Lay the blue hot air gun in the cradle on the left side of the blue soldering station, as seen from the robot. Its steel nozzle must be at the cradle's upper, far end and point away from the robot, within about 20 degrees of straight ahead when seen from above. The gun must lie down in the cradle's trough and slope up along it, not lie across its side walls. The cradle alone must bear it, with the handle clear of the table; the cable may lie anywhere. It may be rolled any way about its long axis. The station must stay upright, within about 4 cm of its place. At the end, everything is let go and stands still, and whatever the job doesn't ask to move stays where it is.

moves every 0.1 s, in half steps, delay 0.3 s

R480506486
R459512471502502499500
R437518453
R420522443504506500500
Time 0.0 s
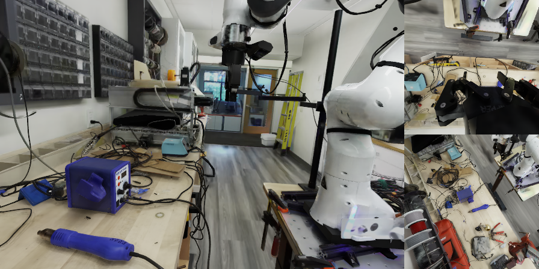C512 R523510419500600496502496400087e637428387

R411522441504506500500
R410522442504508500500
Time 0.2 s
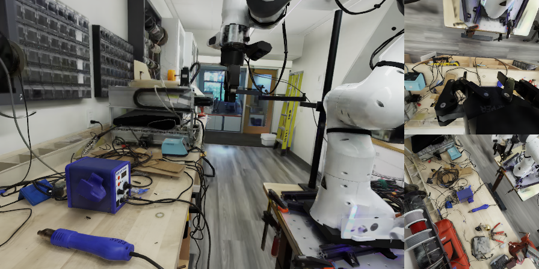C512 R521511417500600496502496400087e636427388

R408522443503508501500
R406522444503510501500
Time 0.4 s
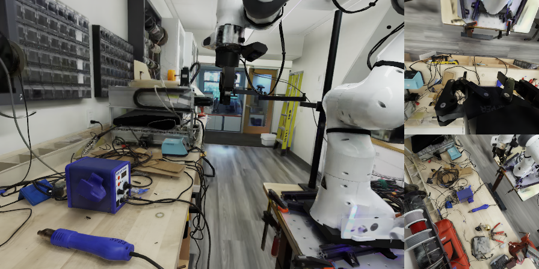C512 R516513413500600498502498400087e632426388

R423516457503508501500
R424516454503508501500
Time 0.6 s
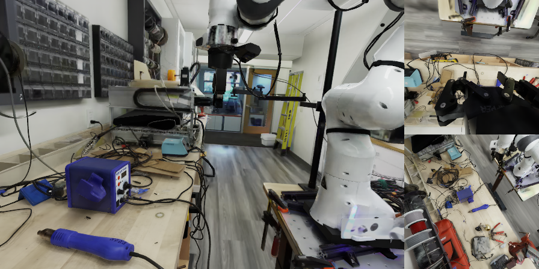C512 R511515409500600500501500400087e627424388

R420518452503508501500
R414520446503510501500
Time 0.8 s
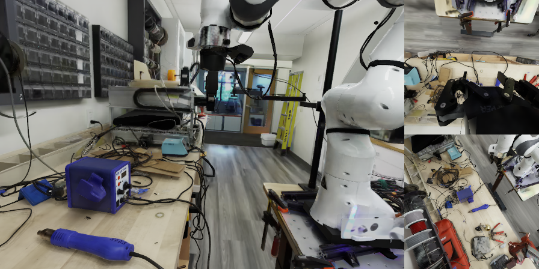C512 R505516405500600501500501400087e622423388

R426516453503508501500
R423520453503510501500
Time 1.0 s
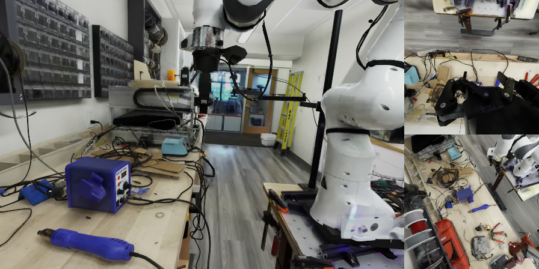C512 R501518402500600502499502400087e617422388

R419520450503510501500
R413522447504510500500
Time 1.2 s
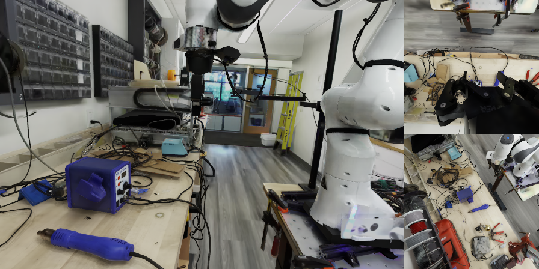C512 R496519398500600504497504400087e612421388

R425520456504508500500
R422522455505508501490
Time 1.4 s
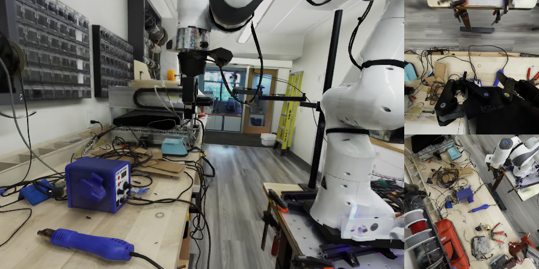C512 R491521395500600505496505400087e607421387

R419524457507508500490
R412526454510508501492
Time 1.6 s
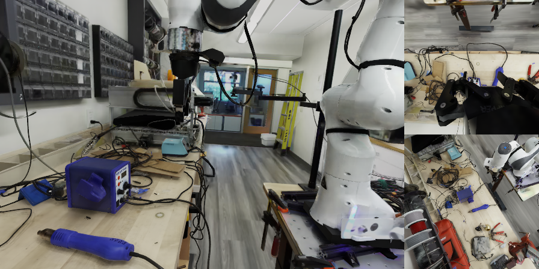C512 R486523391500600506494506400087e601420387

R425520463510508501500
R421524461510508501493
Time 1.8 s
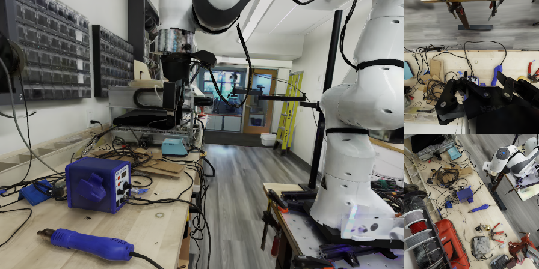C512 R482525387500600506493506400081e596421387

R416526461508508502494
R412528457510508501495
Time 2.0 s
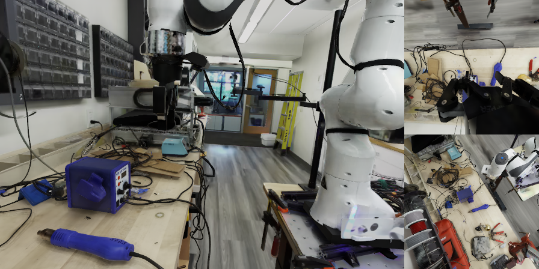C512 R477526383501600508491508401078e591421386

R423524464508506502500
R422526463508506502495
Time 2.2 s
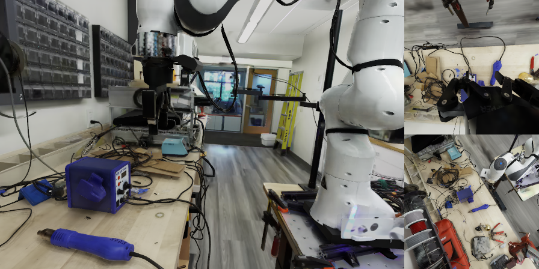C512 R473528380501600509489509401073e585422385

R419528462508508502495
R413530456510508501500
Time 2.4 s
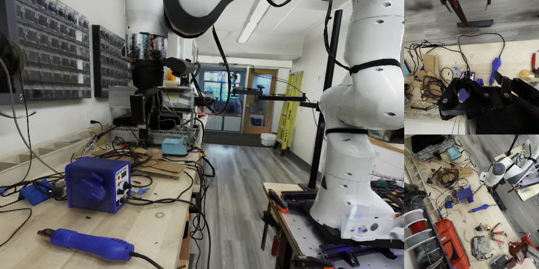C512 R468530377501599511488511401071e580424385

R425526463510506501500
R426530462509506499500
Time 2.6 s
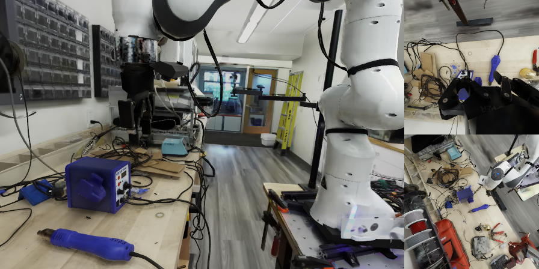C512 R463533374501599512487512402068e574426384

R425532463509508499500
R421534461509508499500
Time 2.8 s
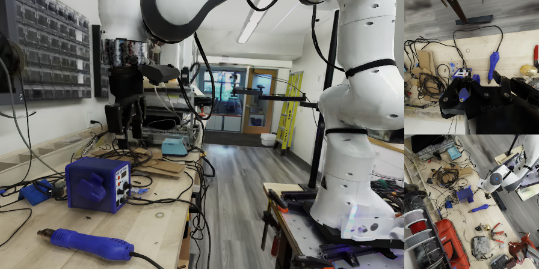C512 R458535370500599513486513402066e569428383

R432528468508508498500
R431532466508506498500
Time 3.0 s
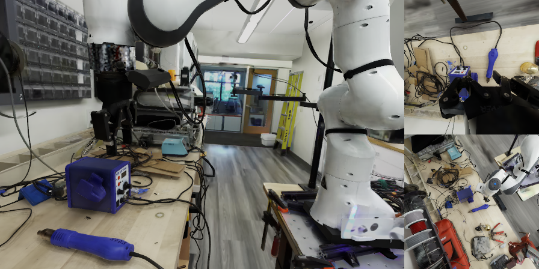C512 R453538367500599515485514402066e564431382

R428536466508506498500
R422542463509506499500
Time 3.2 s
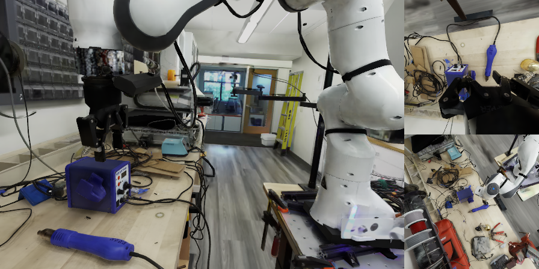C512 R449541364500599516483515403066e559434380

R434534472508506498500
R435544473508506498500
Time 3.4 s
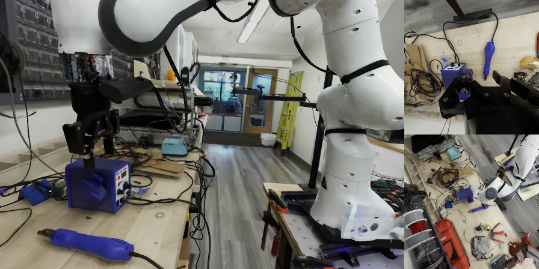C512 R445543361500599516482516403066e554437379

R434550474506504499500
R430554476507504500500
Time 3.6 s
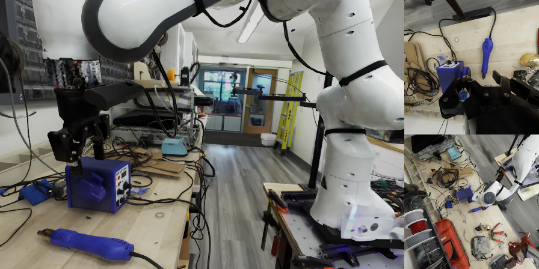C512 R440547358501599517482517403066e549441377

R439546480507504500500
R450546490507504500500
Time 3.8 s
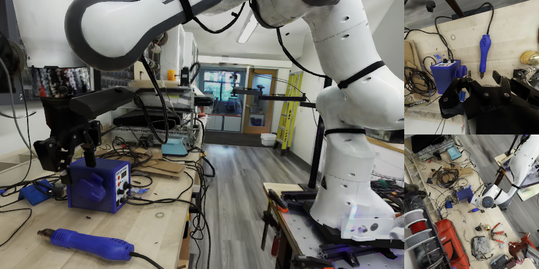C512 R436550355501598518481518403066e545446376

R461542497506504499500
R468536505506504499500
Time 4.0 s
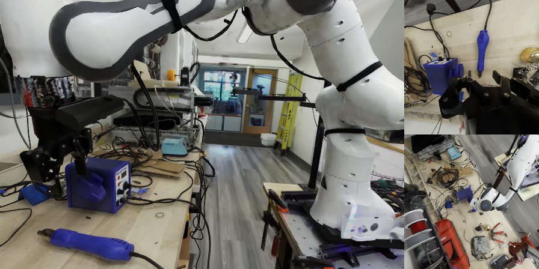C512 R432555353501598518481518403066e541450375

R475530508507504500500
R479524508505502501500
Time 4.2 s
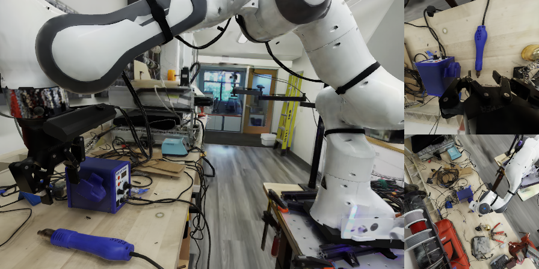C512 R429559351501598518481518403066e538455373

R481518507505502501500
R482514506505502501500
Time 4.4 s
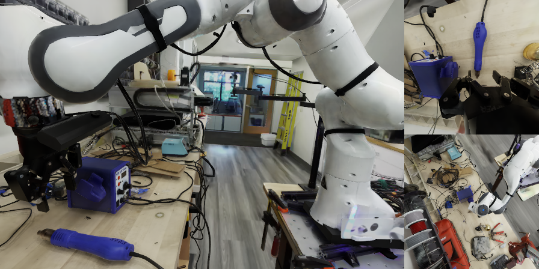C512 R428562351502598518481518404066e536458373

R482512506505502501500
R482512506505502501500
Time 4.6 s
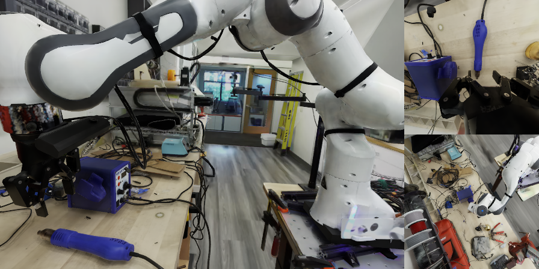C512 R427565351502598518480518404066e535460373

R482512506507502503500
R485508506507502503500
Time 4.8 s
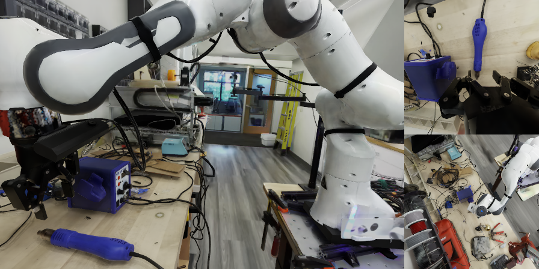C512 R427566351503598518480518404066e534461372

R486504508507502503500
R488498507
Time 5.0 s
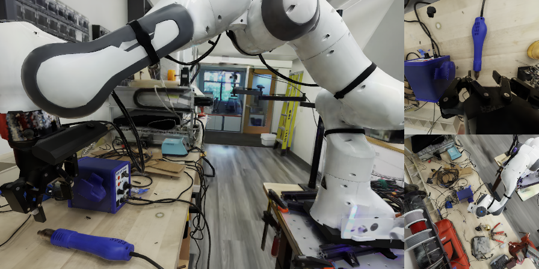C512 R426568351503598518480518404066e533462372

R488496507
R488494507
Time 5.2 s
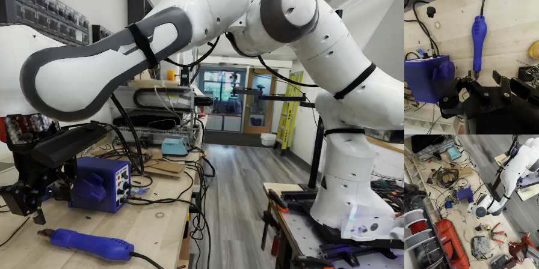C512 R426569351503598518480519404066e533463372

R489494509
R491496505
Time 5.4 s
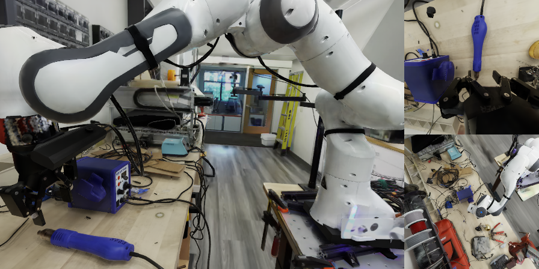C512 R426569351503598519480519404066e533463372

R496498505
hold
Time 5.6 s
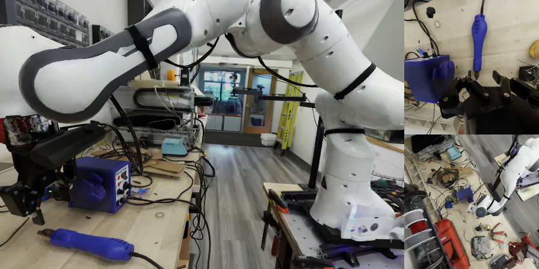C512 R425569351502598519480519404066e533464372

hold
hold
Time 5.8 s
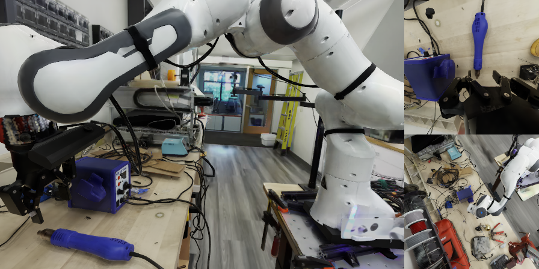C512 R424568352501598520480520404066e533464371

hold
hold
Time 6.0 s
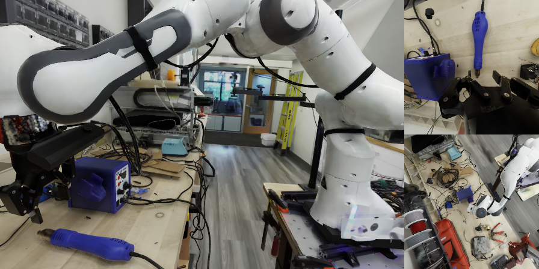C512 R424568352501598521479520404066e532464371

hold
R502518503
R503538505
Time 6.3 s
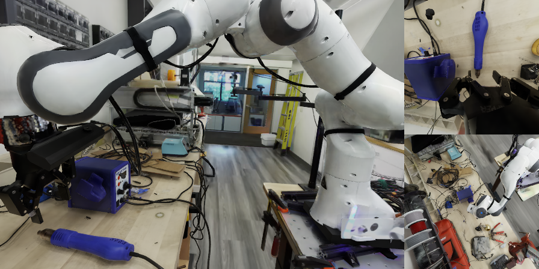C512 R424568352501598521479521404066e532464371

R503564512
R501578513
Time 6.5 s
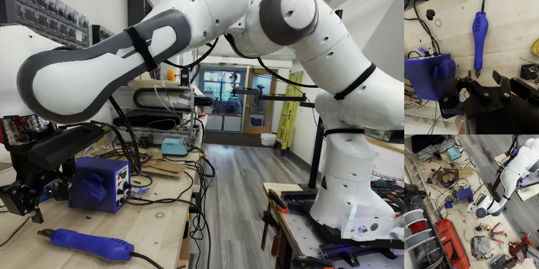C512 R424569352501598521479521404066e532464371

R498574513
R497566511
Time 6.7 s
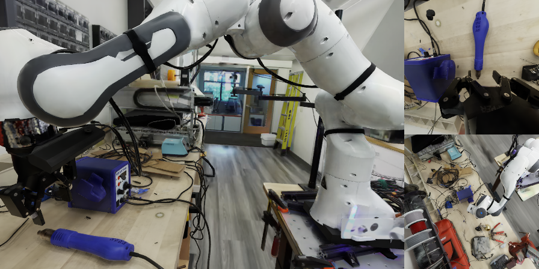C512 R425571352502598521479521405066e532465371

R496552509497498502500
R495540508
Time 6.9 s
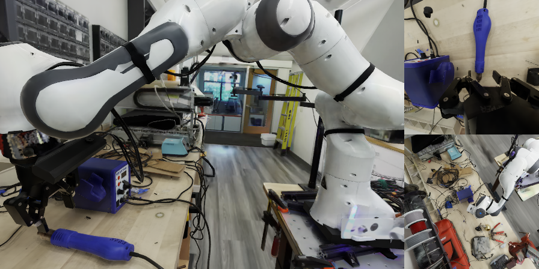C512 R425576354503597522479522405066e531467371

R494532506496498505500
R492524502496498505500
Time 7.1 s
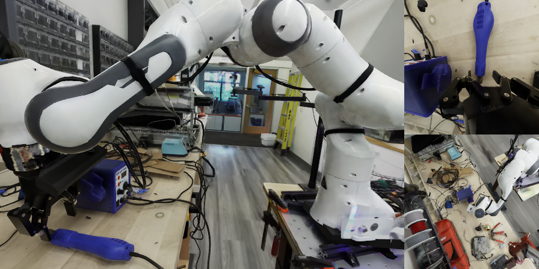C512 R425581355504597522479523405066e530470371

R492522502496498505500
R493522504496498505500
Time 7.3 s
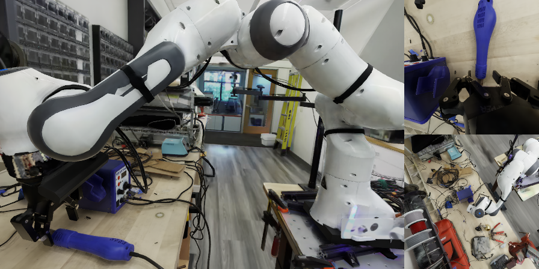C512 R426584355504597522480523405066e529471371

R493522504496498505500
R494524506496498505500
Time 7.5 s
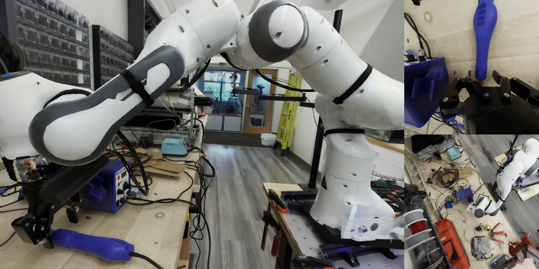C512 R426586356504597522480523405066e529472371

R496522505
R495516503
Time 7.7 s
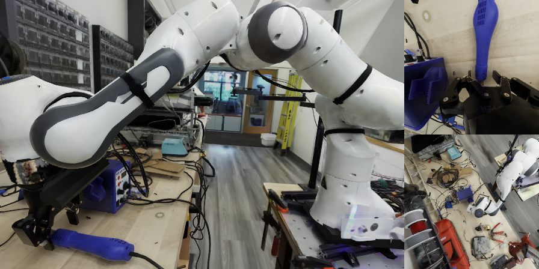C512 R426587356504597522480523405066e529472371

R497510502
R496506500
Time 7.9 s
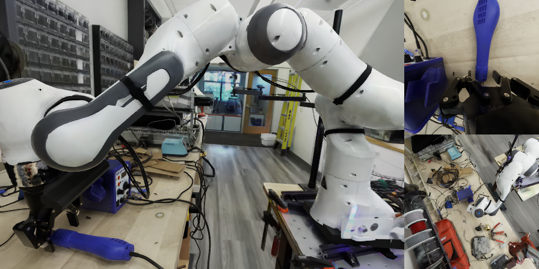C512 R426589356504597522480523405066e528473371

R496504500
R496504500
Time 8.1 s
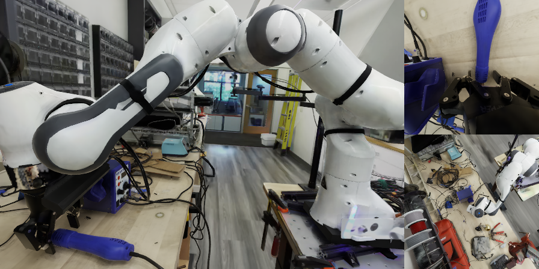C512 R426590356503597522480523405066e528474371

R499504503
R501504502
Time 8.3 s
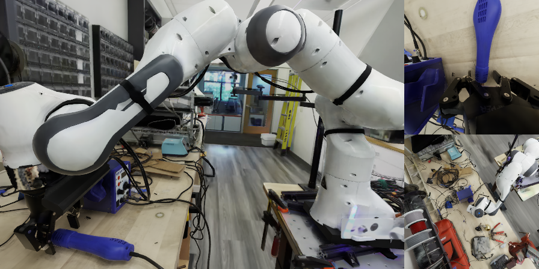C512 R425590356503597522480522405066e528474371

R504500500
R505498497
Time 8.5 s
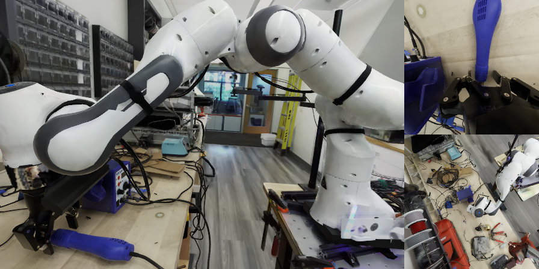C512 R425590356502598522480522404066e528474371

R504494495
R504494495
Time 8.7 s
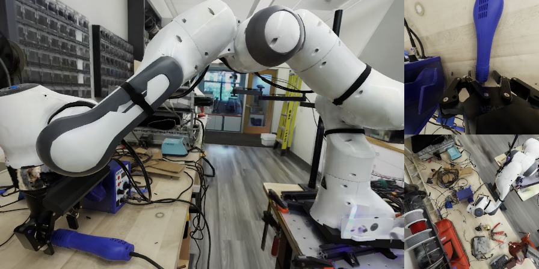C512 R424591357501598521479521404066e528474372

R503494498
R503494501
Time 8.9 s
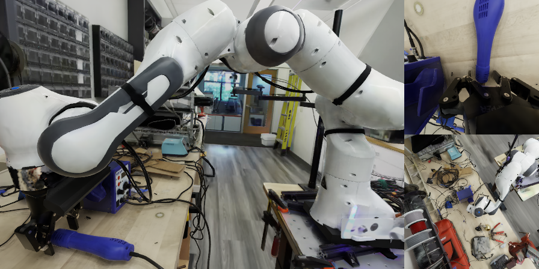C512 R424591357501598521480521404066e528474372

R504494502
R504496502
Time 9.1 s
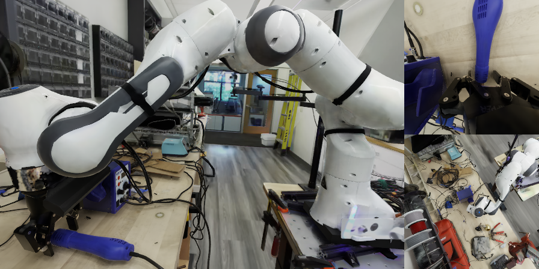C512 R425591356501598521480520404066e528474372

hold
hold
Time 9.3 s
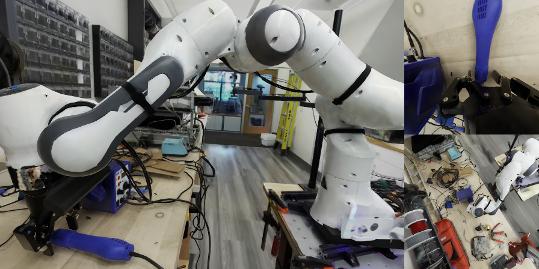C512 R425591356501598520480520404066e528473372

hold
hold
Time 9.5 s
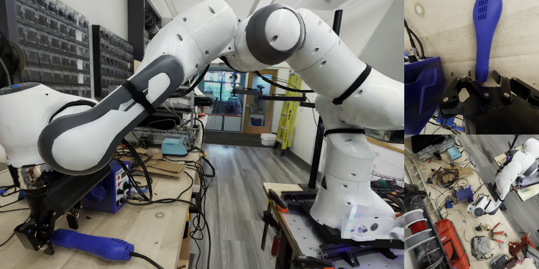C512 R425590356501598520480520404066e528473372

hold
hold
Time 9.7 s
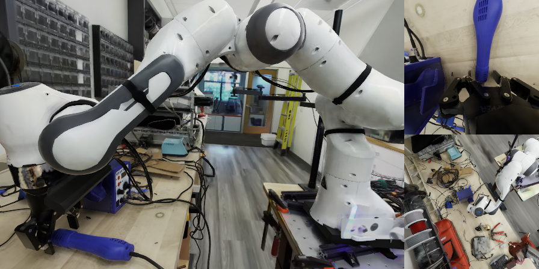C512 R425590356501598520480520404066e528473372

R498500501500500500460
R498500501500500500460
R498500501500500500460
R498500501500500500460
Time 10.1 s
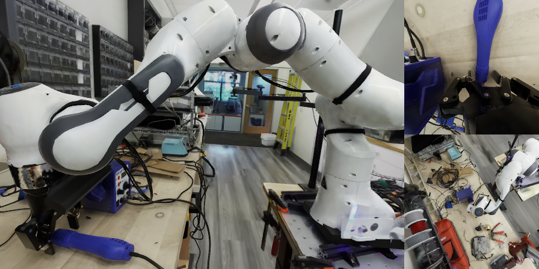C512 R425590356502598520480520404064e528473372

R498500501500500500460
R499500498500500500463
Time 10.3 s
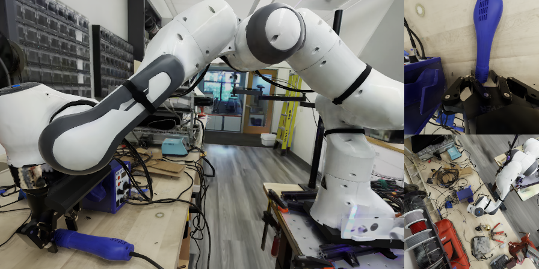C512 R425590356502598520480520404048e528473372

R499500498500500500463
R499500498500500500463
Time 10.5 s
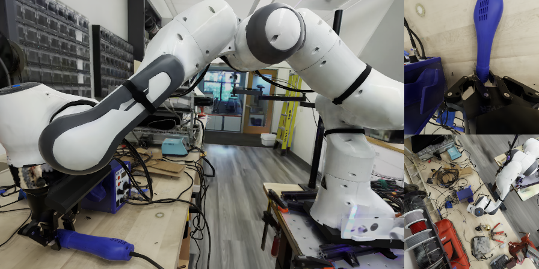C512 R425590356502598521480520404037e528473372

hold
hold
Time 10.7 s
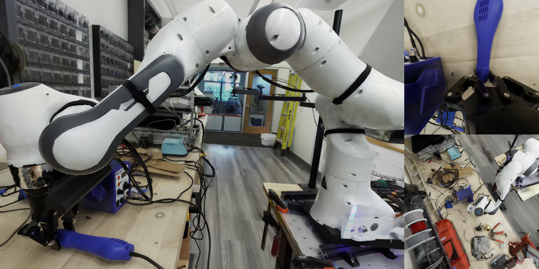C512 R425590356502598521480520404037e528473372

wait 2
R499480498
R499460498
R498422501504500502490
R499388503510502506490
R501362513523502512490
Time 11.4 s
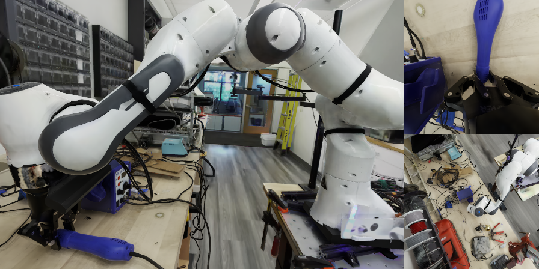C512 R425590356501598520480520404037e528472372

R506348522535502519490
R510356541543504526490
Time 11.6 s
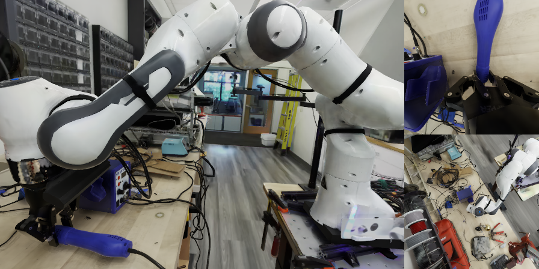C512 R424586356500598521480520404037e529471372

R513368553545504529490
R512398574542506528490
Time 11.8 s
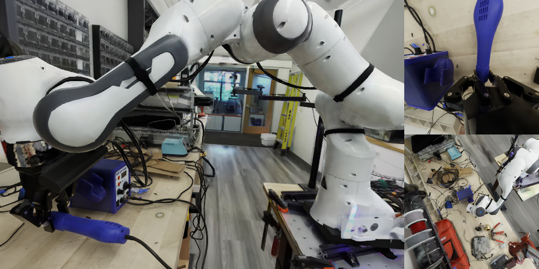C512 R422576357496597525481524405037e531466371

R509424585538506524490
R505446587531506521490
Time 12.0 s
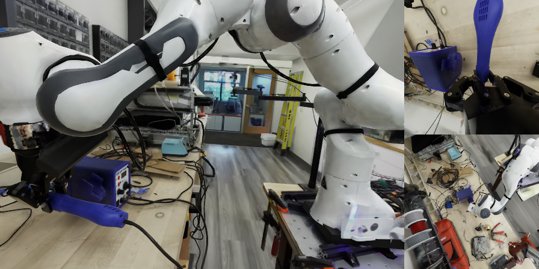C512 R421565359490593535480532408037e535461369

R504464565520504518490
R499480554514502515490
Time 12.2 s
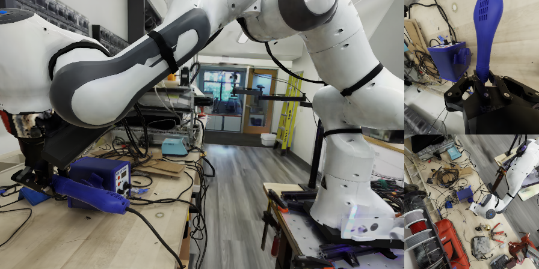C512 R421557364484588545477541412037e539456367

R498490543509502511490
R497494539506502510490
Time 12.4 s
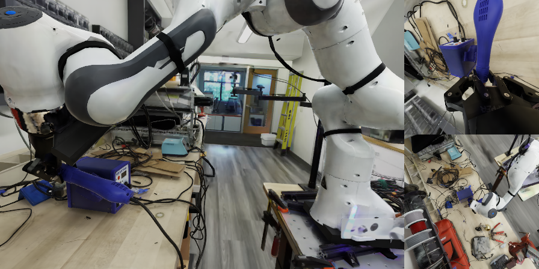C512 R421554370481583552475547415037e541454367

R496494533505502509490
R496492528503502510490
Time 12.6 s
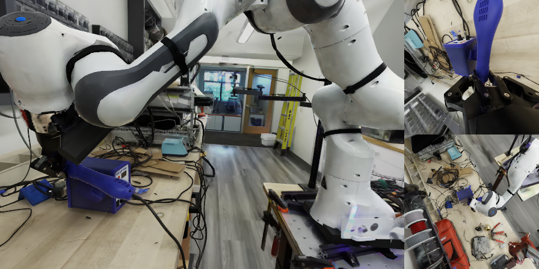C512 R421553374479581555473549417037e541453367

R494490522503502510490
R493490520503500510490
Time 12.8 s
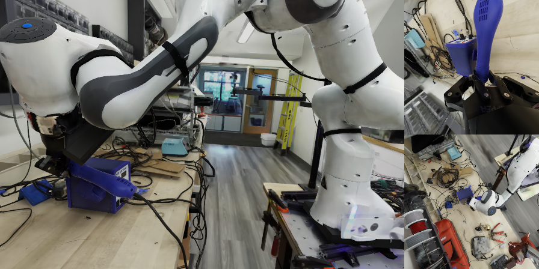C512 R421554377479580556473550418037e541452367

R493490520502500508490
R493490520502500508490
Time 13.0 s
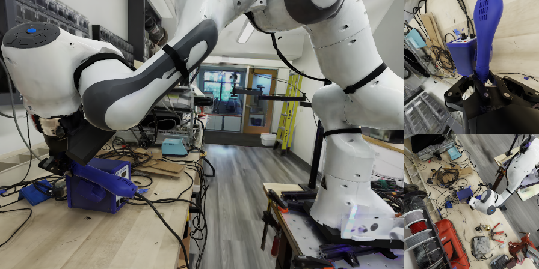C512 R421554379478579557472551418037e541452368

R494490517502502508490
R495488512501502509490
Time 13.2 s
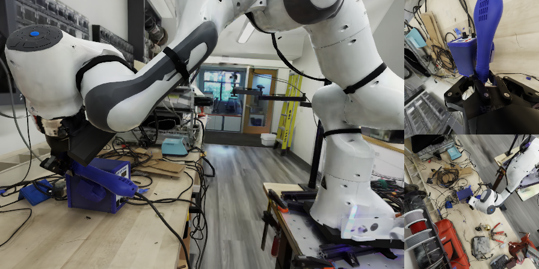C512 R420555381478579557472551419037e541452368

R495488508501502509490
R496488505500500507490
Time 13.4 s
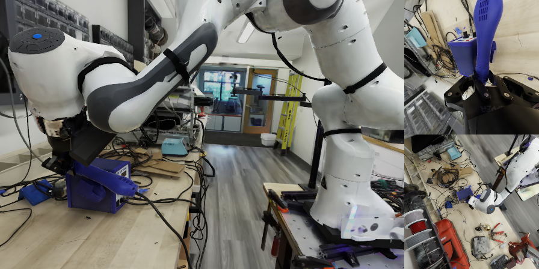C512 R420555382478578558472552419037e541452368

R495488503500500507490
R497486502500500507490
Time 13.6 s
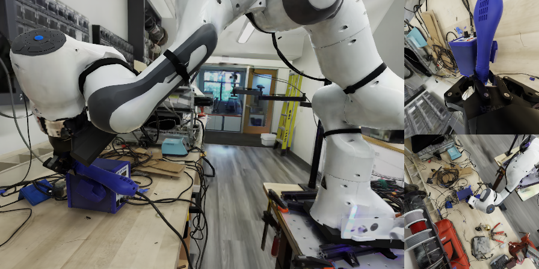C512 R420555383477578558472552419037e541452368

R498488504
R501490502
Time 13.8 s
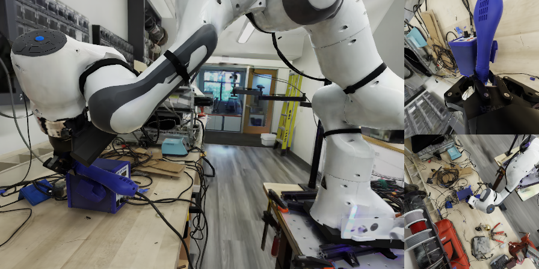C512 R420555383477578558472552419037e541452368

R502494499
hold
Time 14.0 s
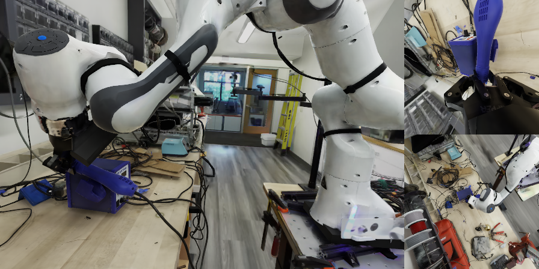C512 R420554383476578558471551419037e542452368

hold
hold
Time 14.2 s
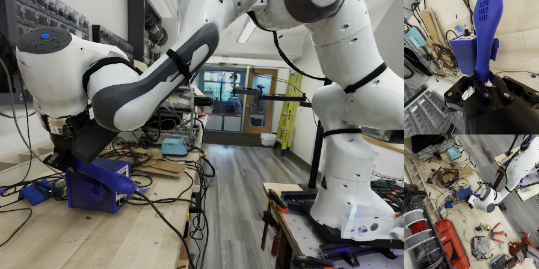C512 R420553384475578558470551419037e542451368

hold
hold
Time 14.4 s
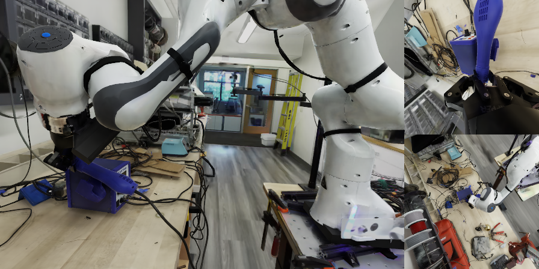C512 R420553383475578558470551419037e542451368

hold
hold
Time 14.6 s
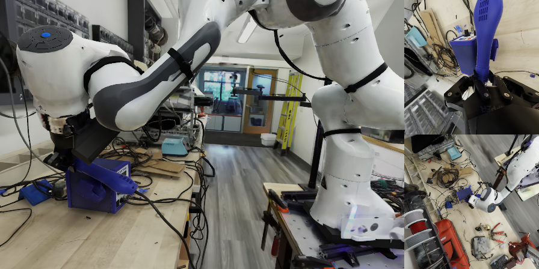C512 R420553383475578558470551419037e543451368

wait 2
R496514500
R493526500
R490536499
R488540500
R487536501
R485532502
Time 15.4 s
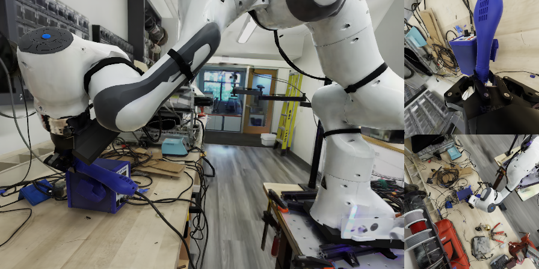C512 R420554383475578558470551419037e542451368

R482526501
R482522501
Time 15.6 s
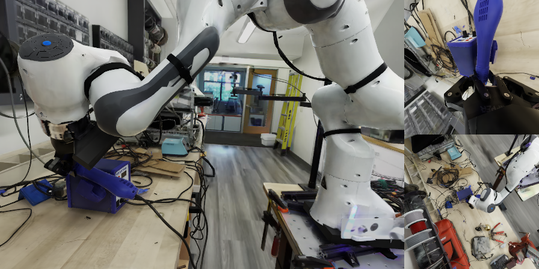C512 R420557383475578558470551419037e542452368

R479522501
R479522501
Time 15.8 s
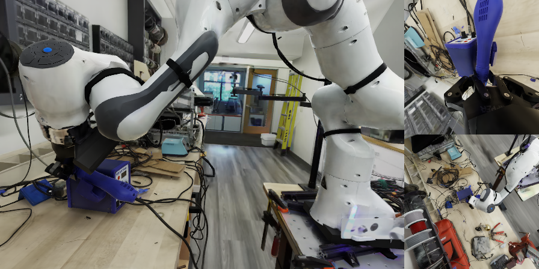C512 R420559383475578558471551419037e541453368

R479518501
R481514500
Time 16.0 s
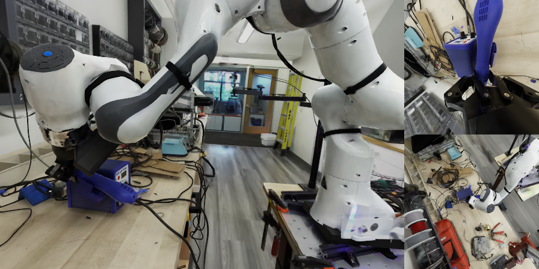C512 R420560383475578558471551419037e540453367

R482510501
R482508501
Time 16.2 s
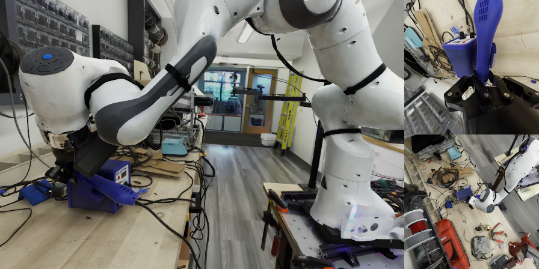C512 R420561383475578558471551419037e540454367

R484508500
R484506500
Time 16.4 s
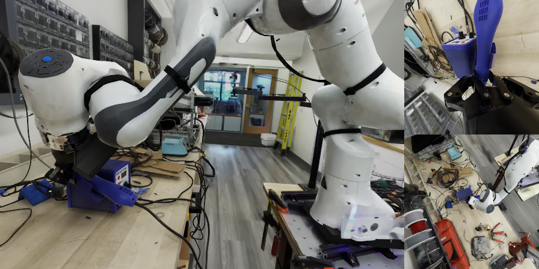C512 R420562383475578558471551419037e540455367

R489506502
R494502501
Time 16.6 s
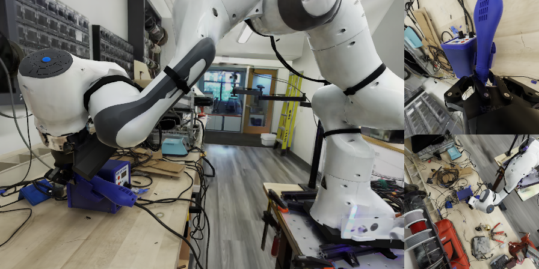C512 R419562383475578558470551419037e539455367

hold
hold
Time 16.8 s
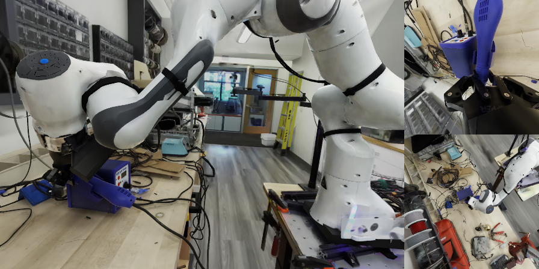C512 R418562383475577558470551419037e539456367

hold
hold
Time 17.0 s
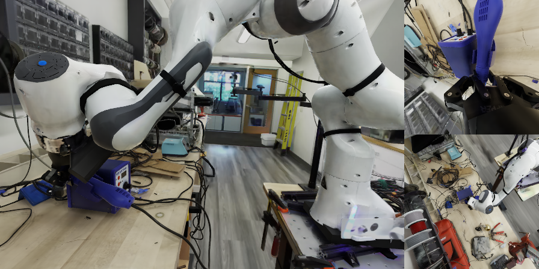C512 R417563383475577558470551419037e538457367

R504500500
R504500500
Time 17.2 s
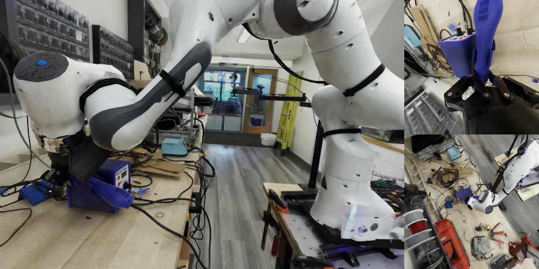C512 R417562383474577558470551419037e538457367

R504500500
R504500500
R504500500
R504500500
R504500500500500500515
R504500500500500500515
R504500500500500500515
R504500500500500500509
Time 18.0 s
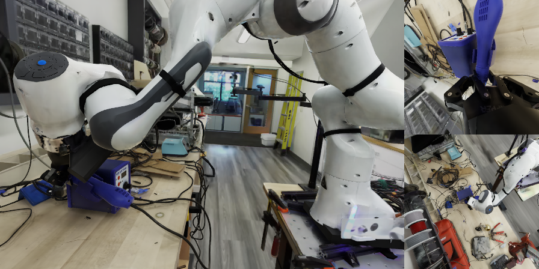C512 R417562383474577558470551419037e538457367

R503500498
R504500500
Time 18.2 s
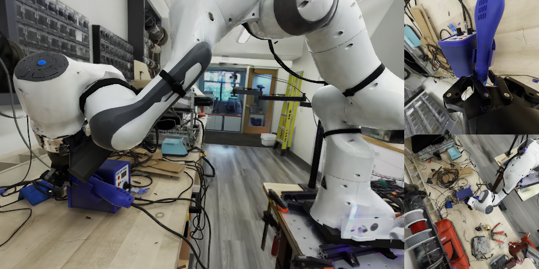C512 R417562383474577558470551419047e538457367

R504500500
R504500500
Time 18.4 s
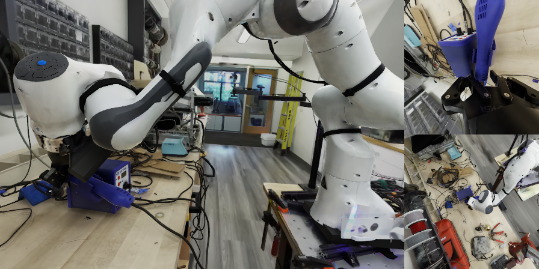C512 R417562383474577558470551419052e538457367

R504500500
R504500500
R504500500
R508486490
R511472479
R518444464
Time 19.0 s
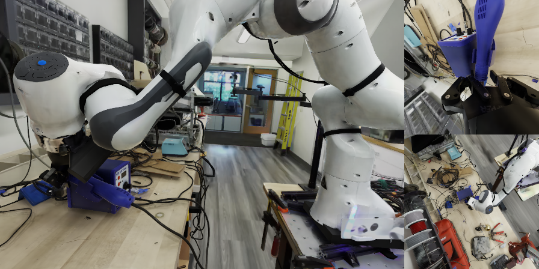C512 R417562383474577558470551419052e538457367

R525420452
R530390445502500499536
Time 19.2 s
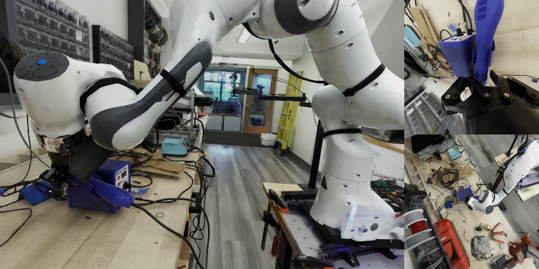C512 R417562383474577558470550419052e539456367

R534370443501500497536
R528402460500500496533
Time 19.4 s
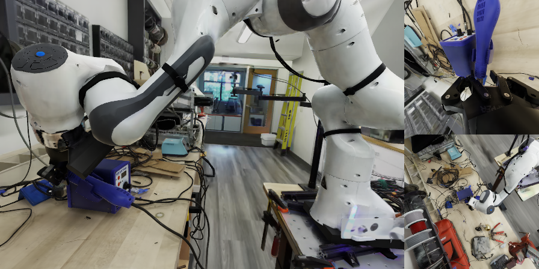C512 R418558380474577558470550419052e540454367

R520444479499500494524
R515488494499498494514
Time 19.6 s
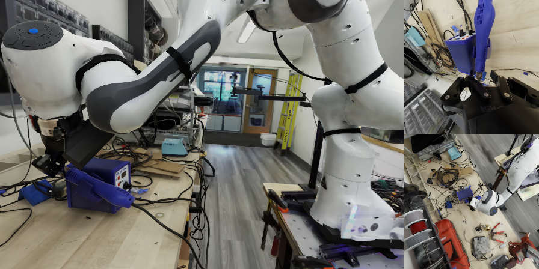C512 R419550376473577558469550419060e543451366

R509514499498498492505
R506520499498498492500
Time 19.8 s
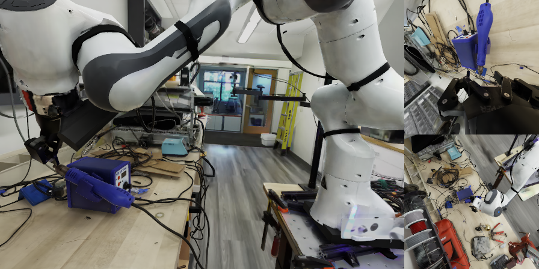C512 R421540373473576559468550420078e546447366

R502516496499498494500
R498510497
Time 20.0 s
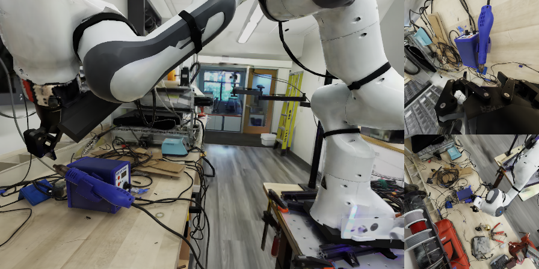C512 R422538373473576559468551420088e548446366

R495506496
R493504497
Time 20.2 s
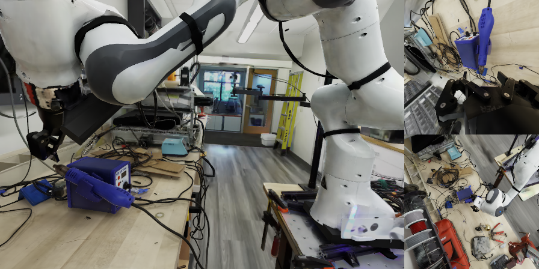C512 R423539373474576559469551420088e548446366

R492502498
R492500498
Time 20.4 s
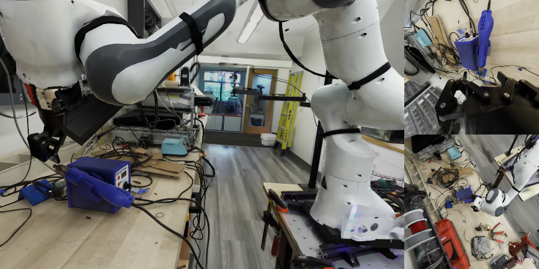C512 R423540373475577558470551419088e548446366

R491500496
R492500498
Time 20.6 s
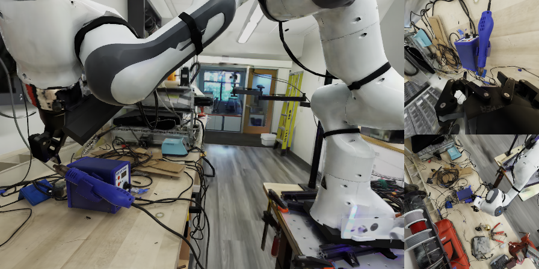C512 R423540373475577558470551419088e548446366

R493500500
R496500500
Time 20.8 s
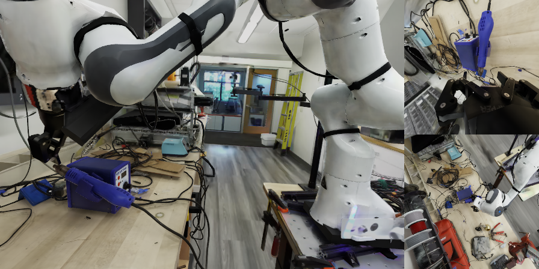C512 R423540373475577558470551419088e547446366

hold
hold
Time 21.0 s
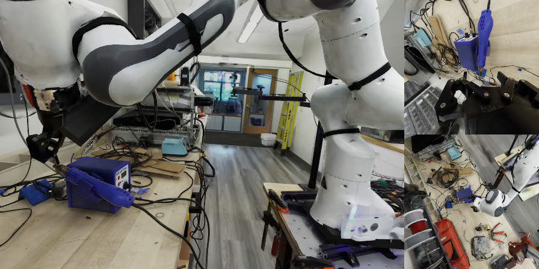C512 R423540372475577558470551419088e547447366

hold
hold
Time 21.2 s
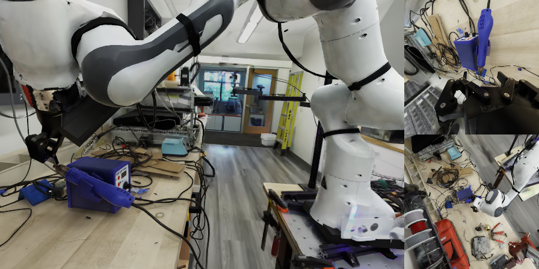C512 R422540372475577559470551420088e547447366

hold
hold
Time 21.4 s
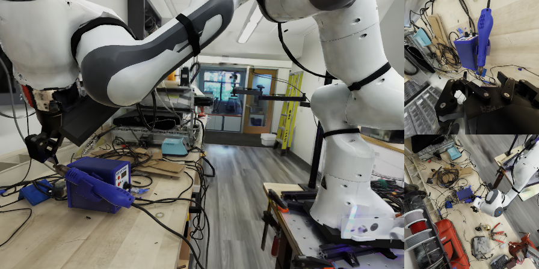C512 R422540372475577559470551420088e547447365

hold
hold
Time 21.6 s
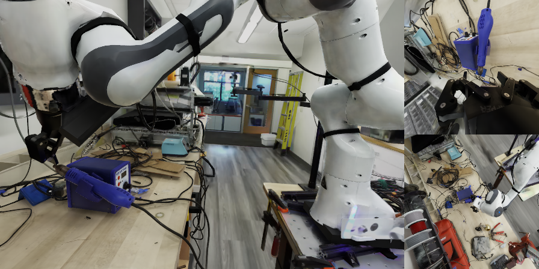C512 R422540372475577559470551420088e547447365

hold
hold
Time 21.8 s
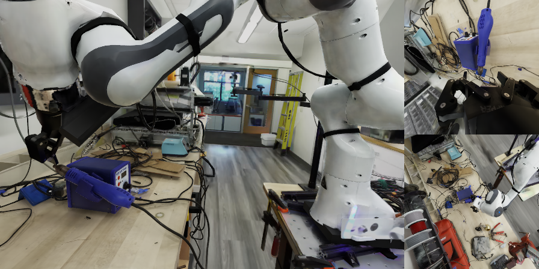C512 R422540372475577559470551420088e547447365

hold
hold
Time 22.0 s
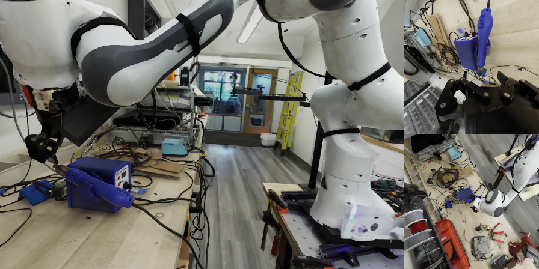C512 R422540372475577559470551420088e547447365

hold
hold
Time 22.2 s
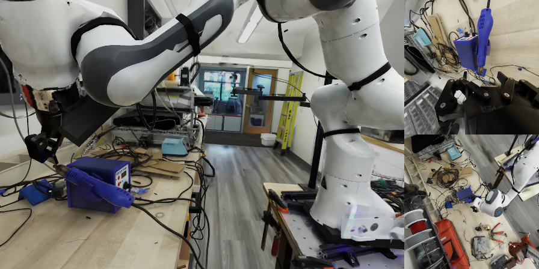C512 R422540372475577558470551420088e547447365

done
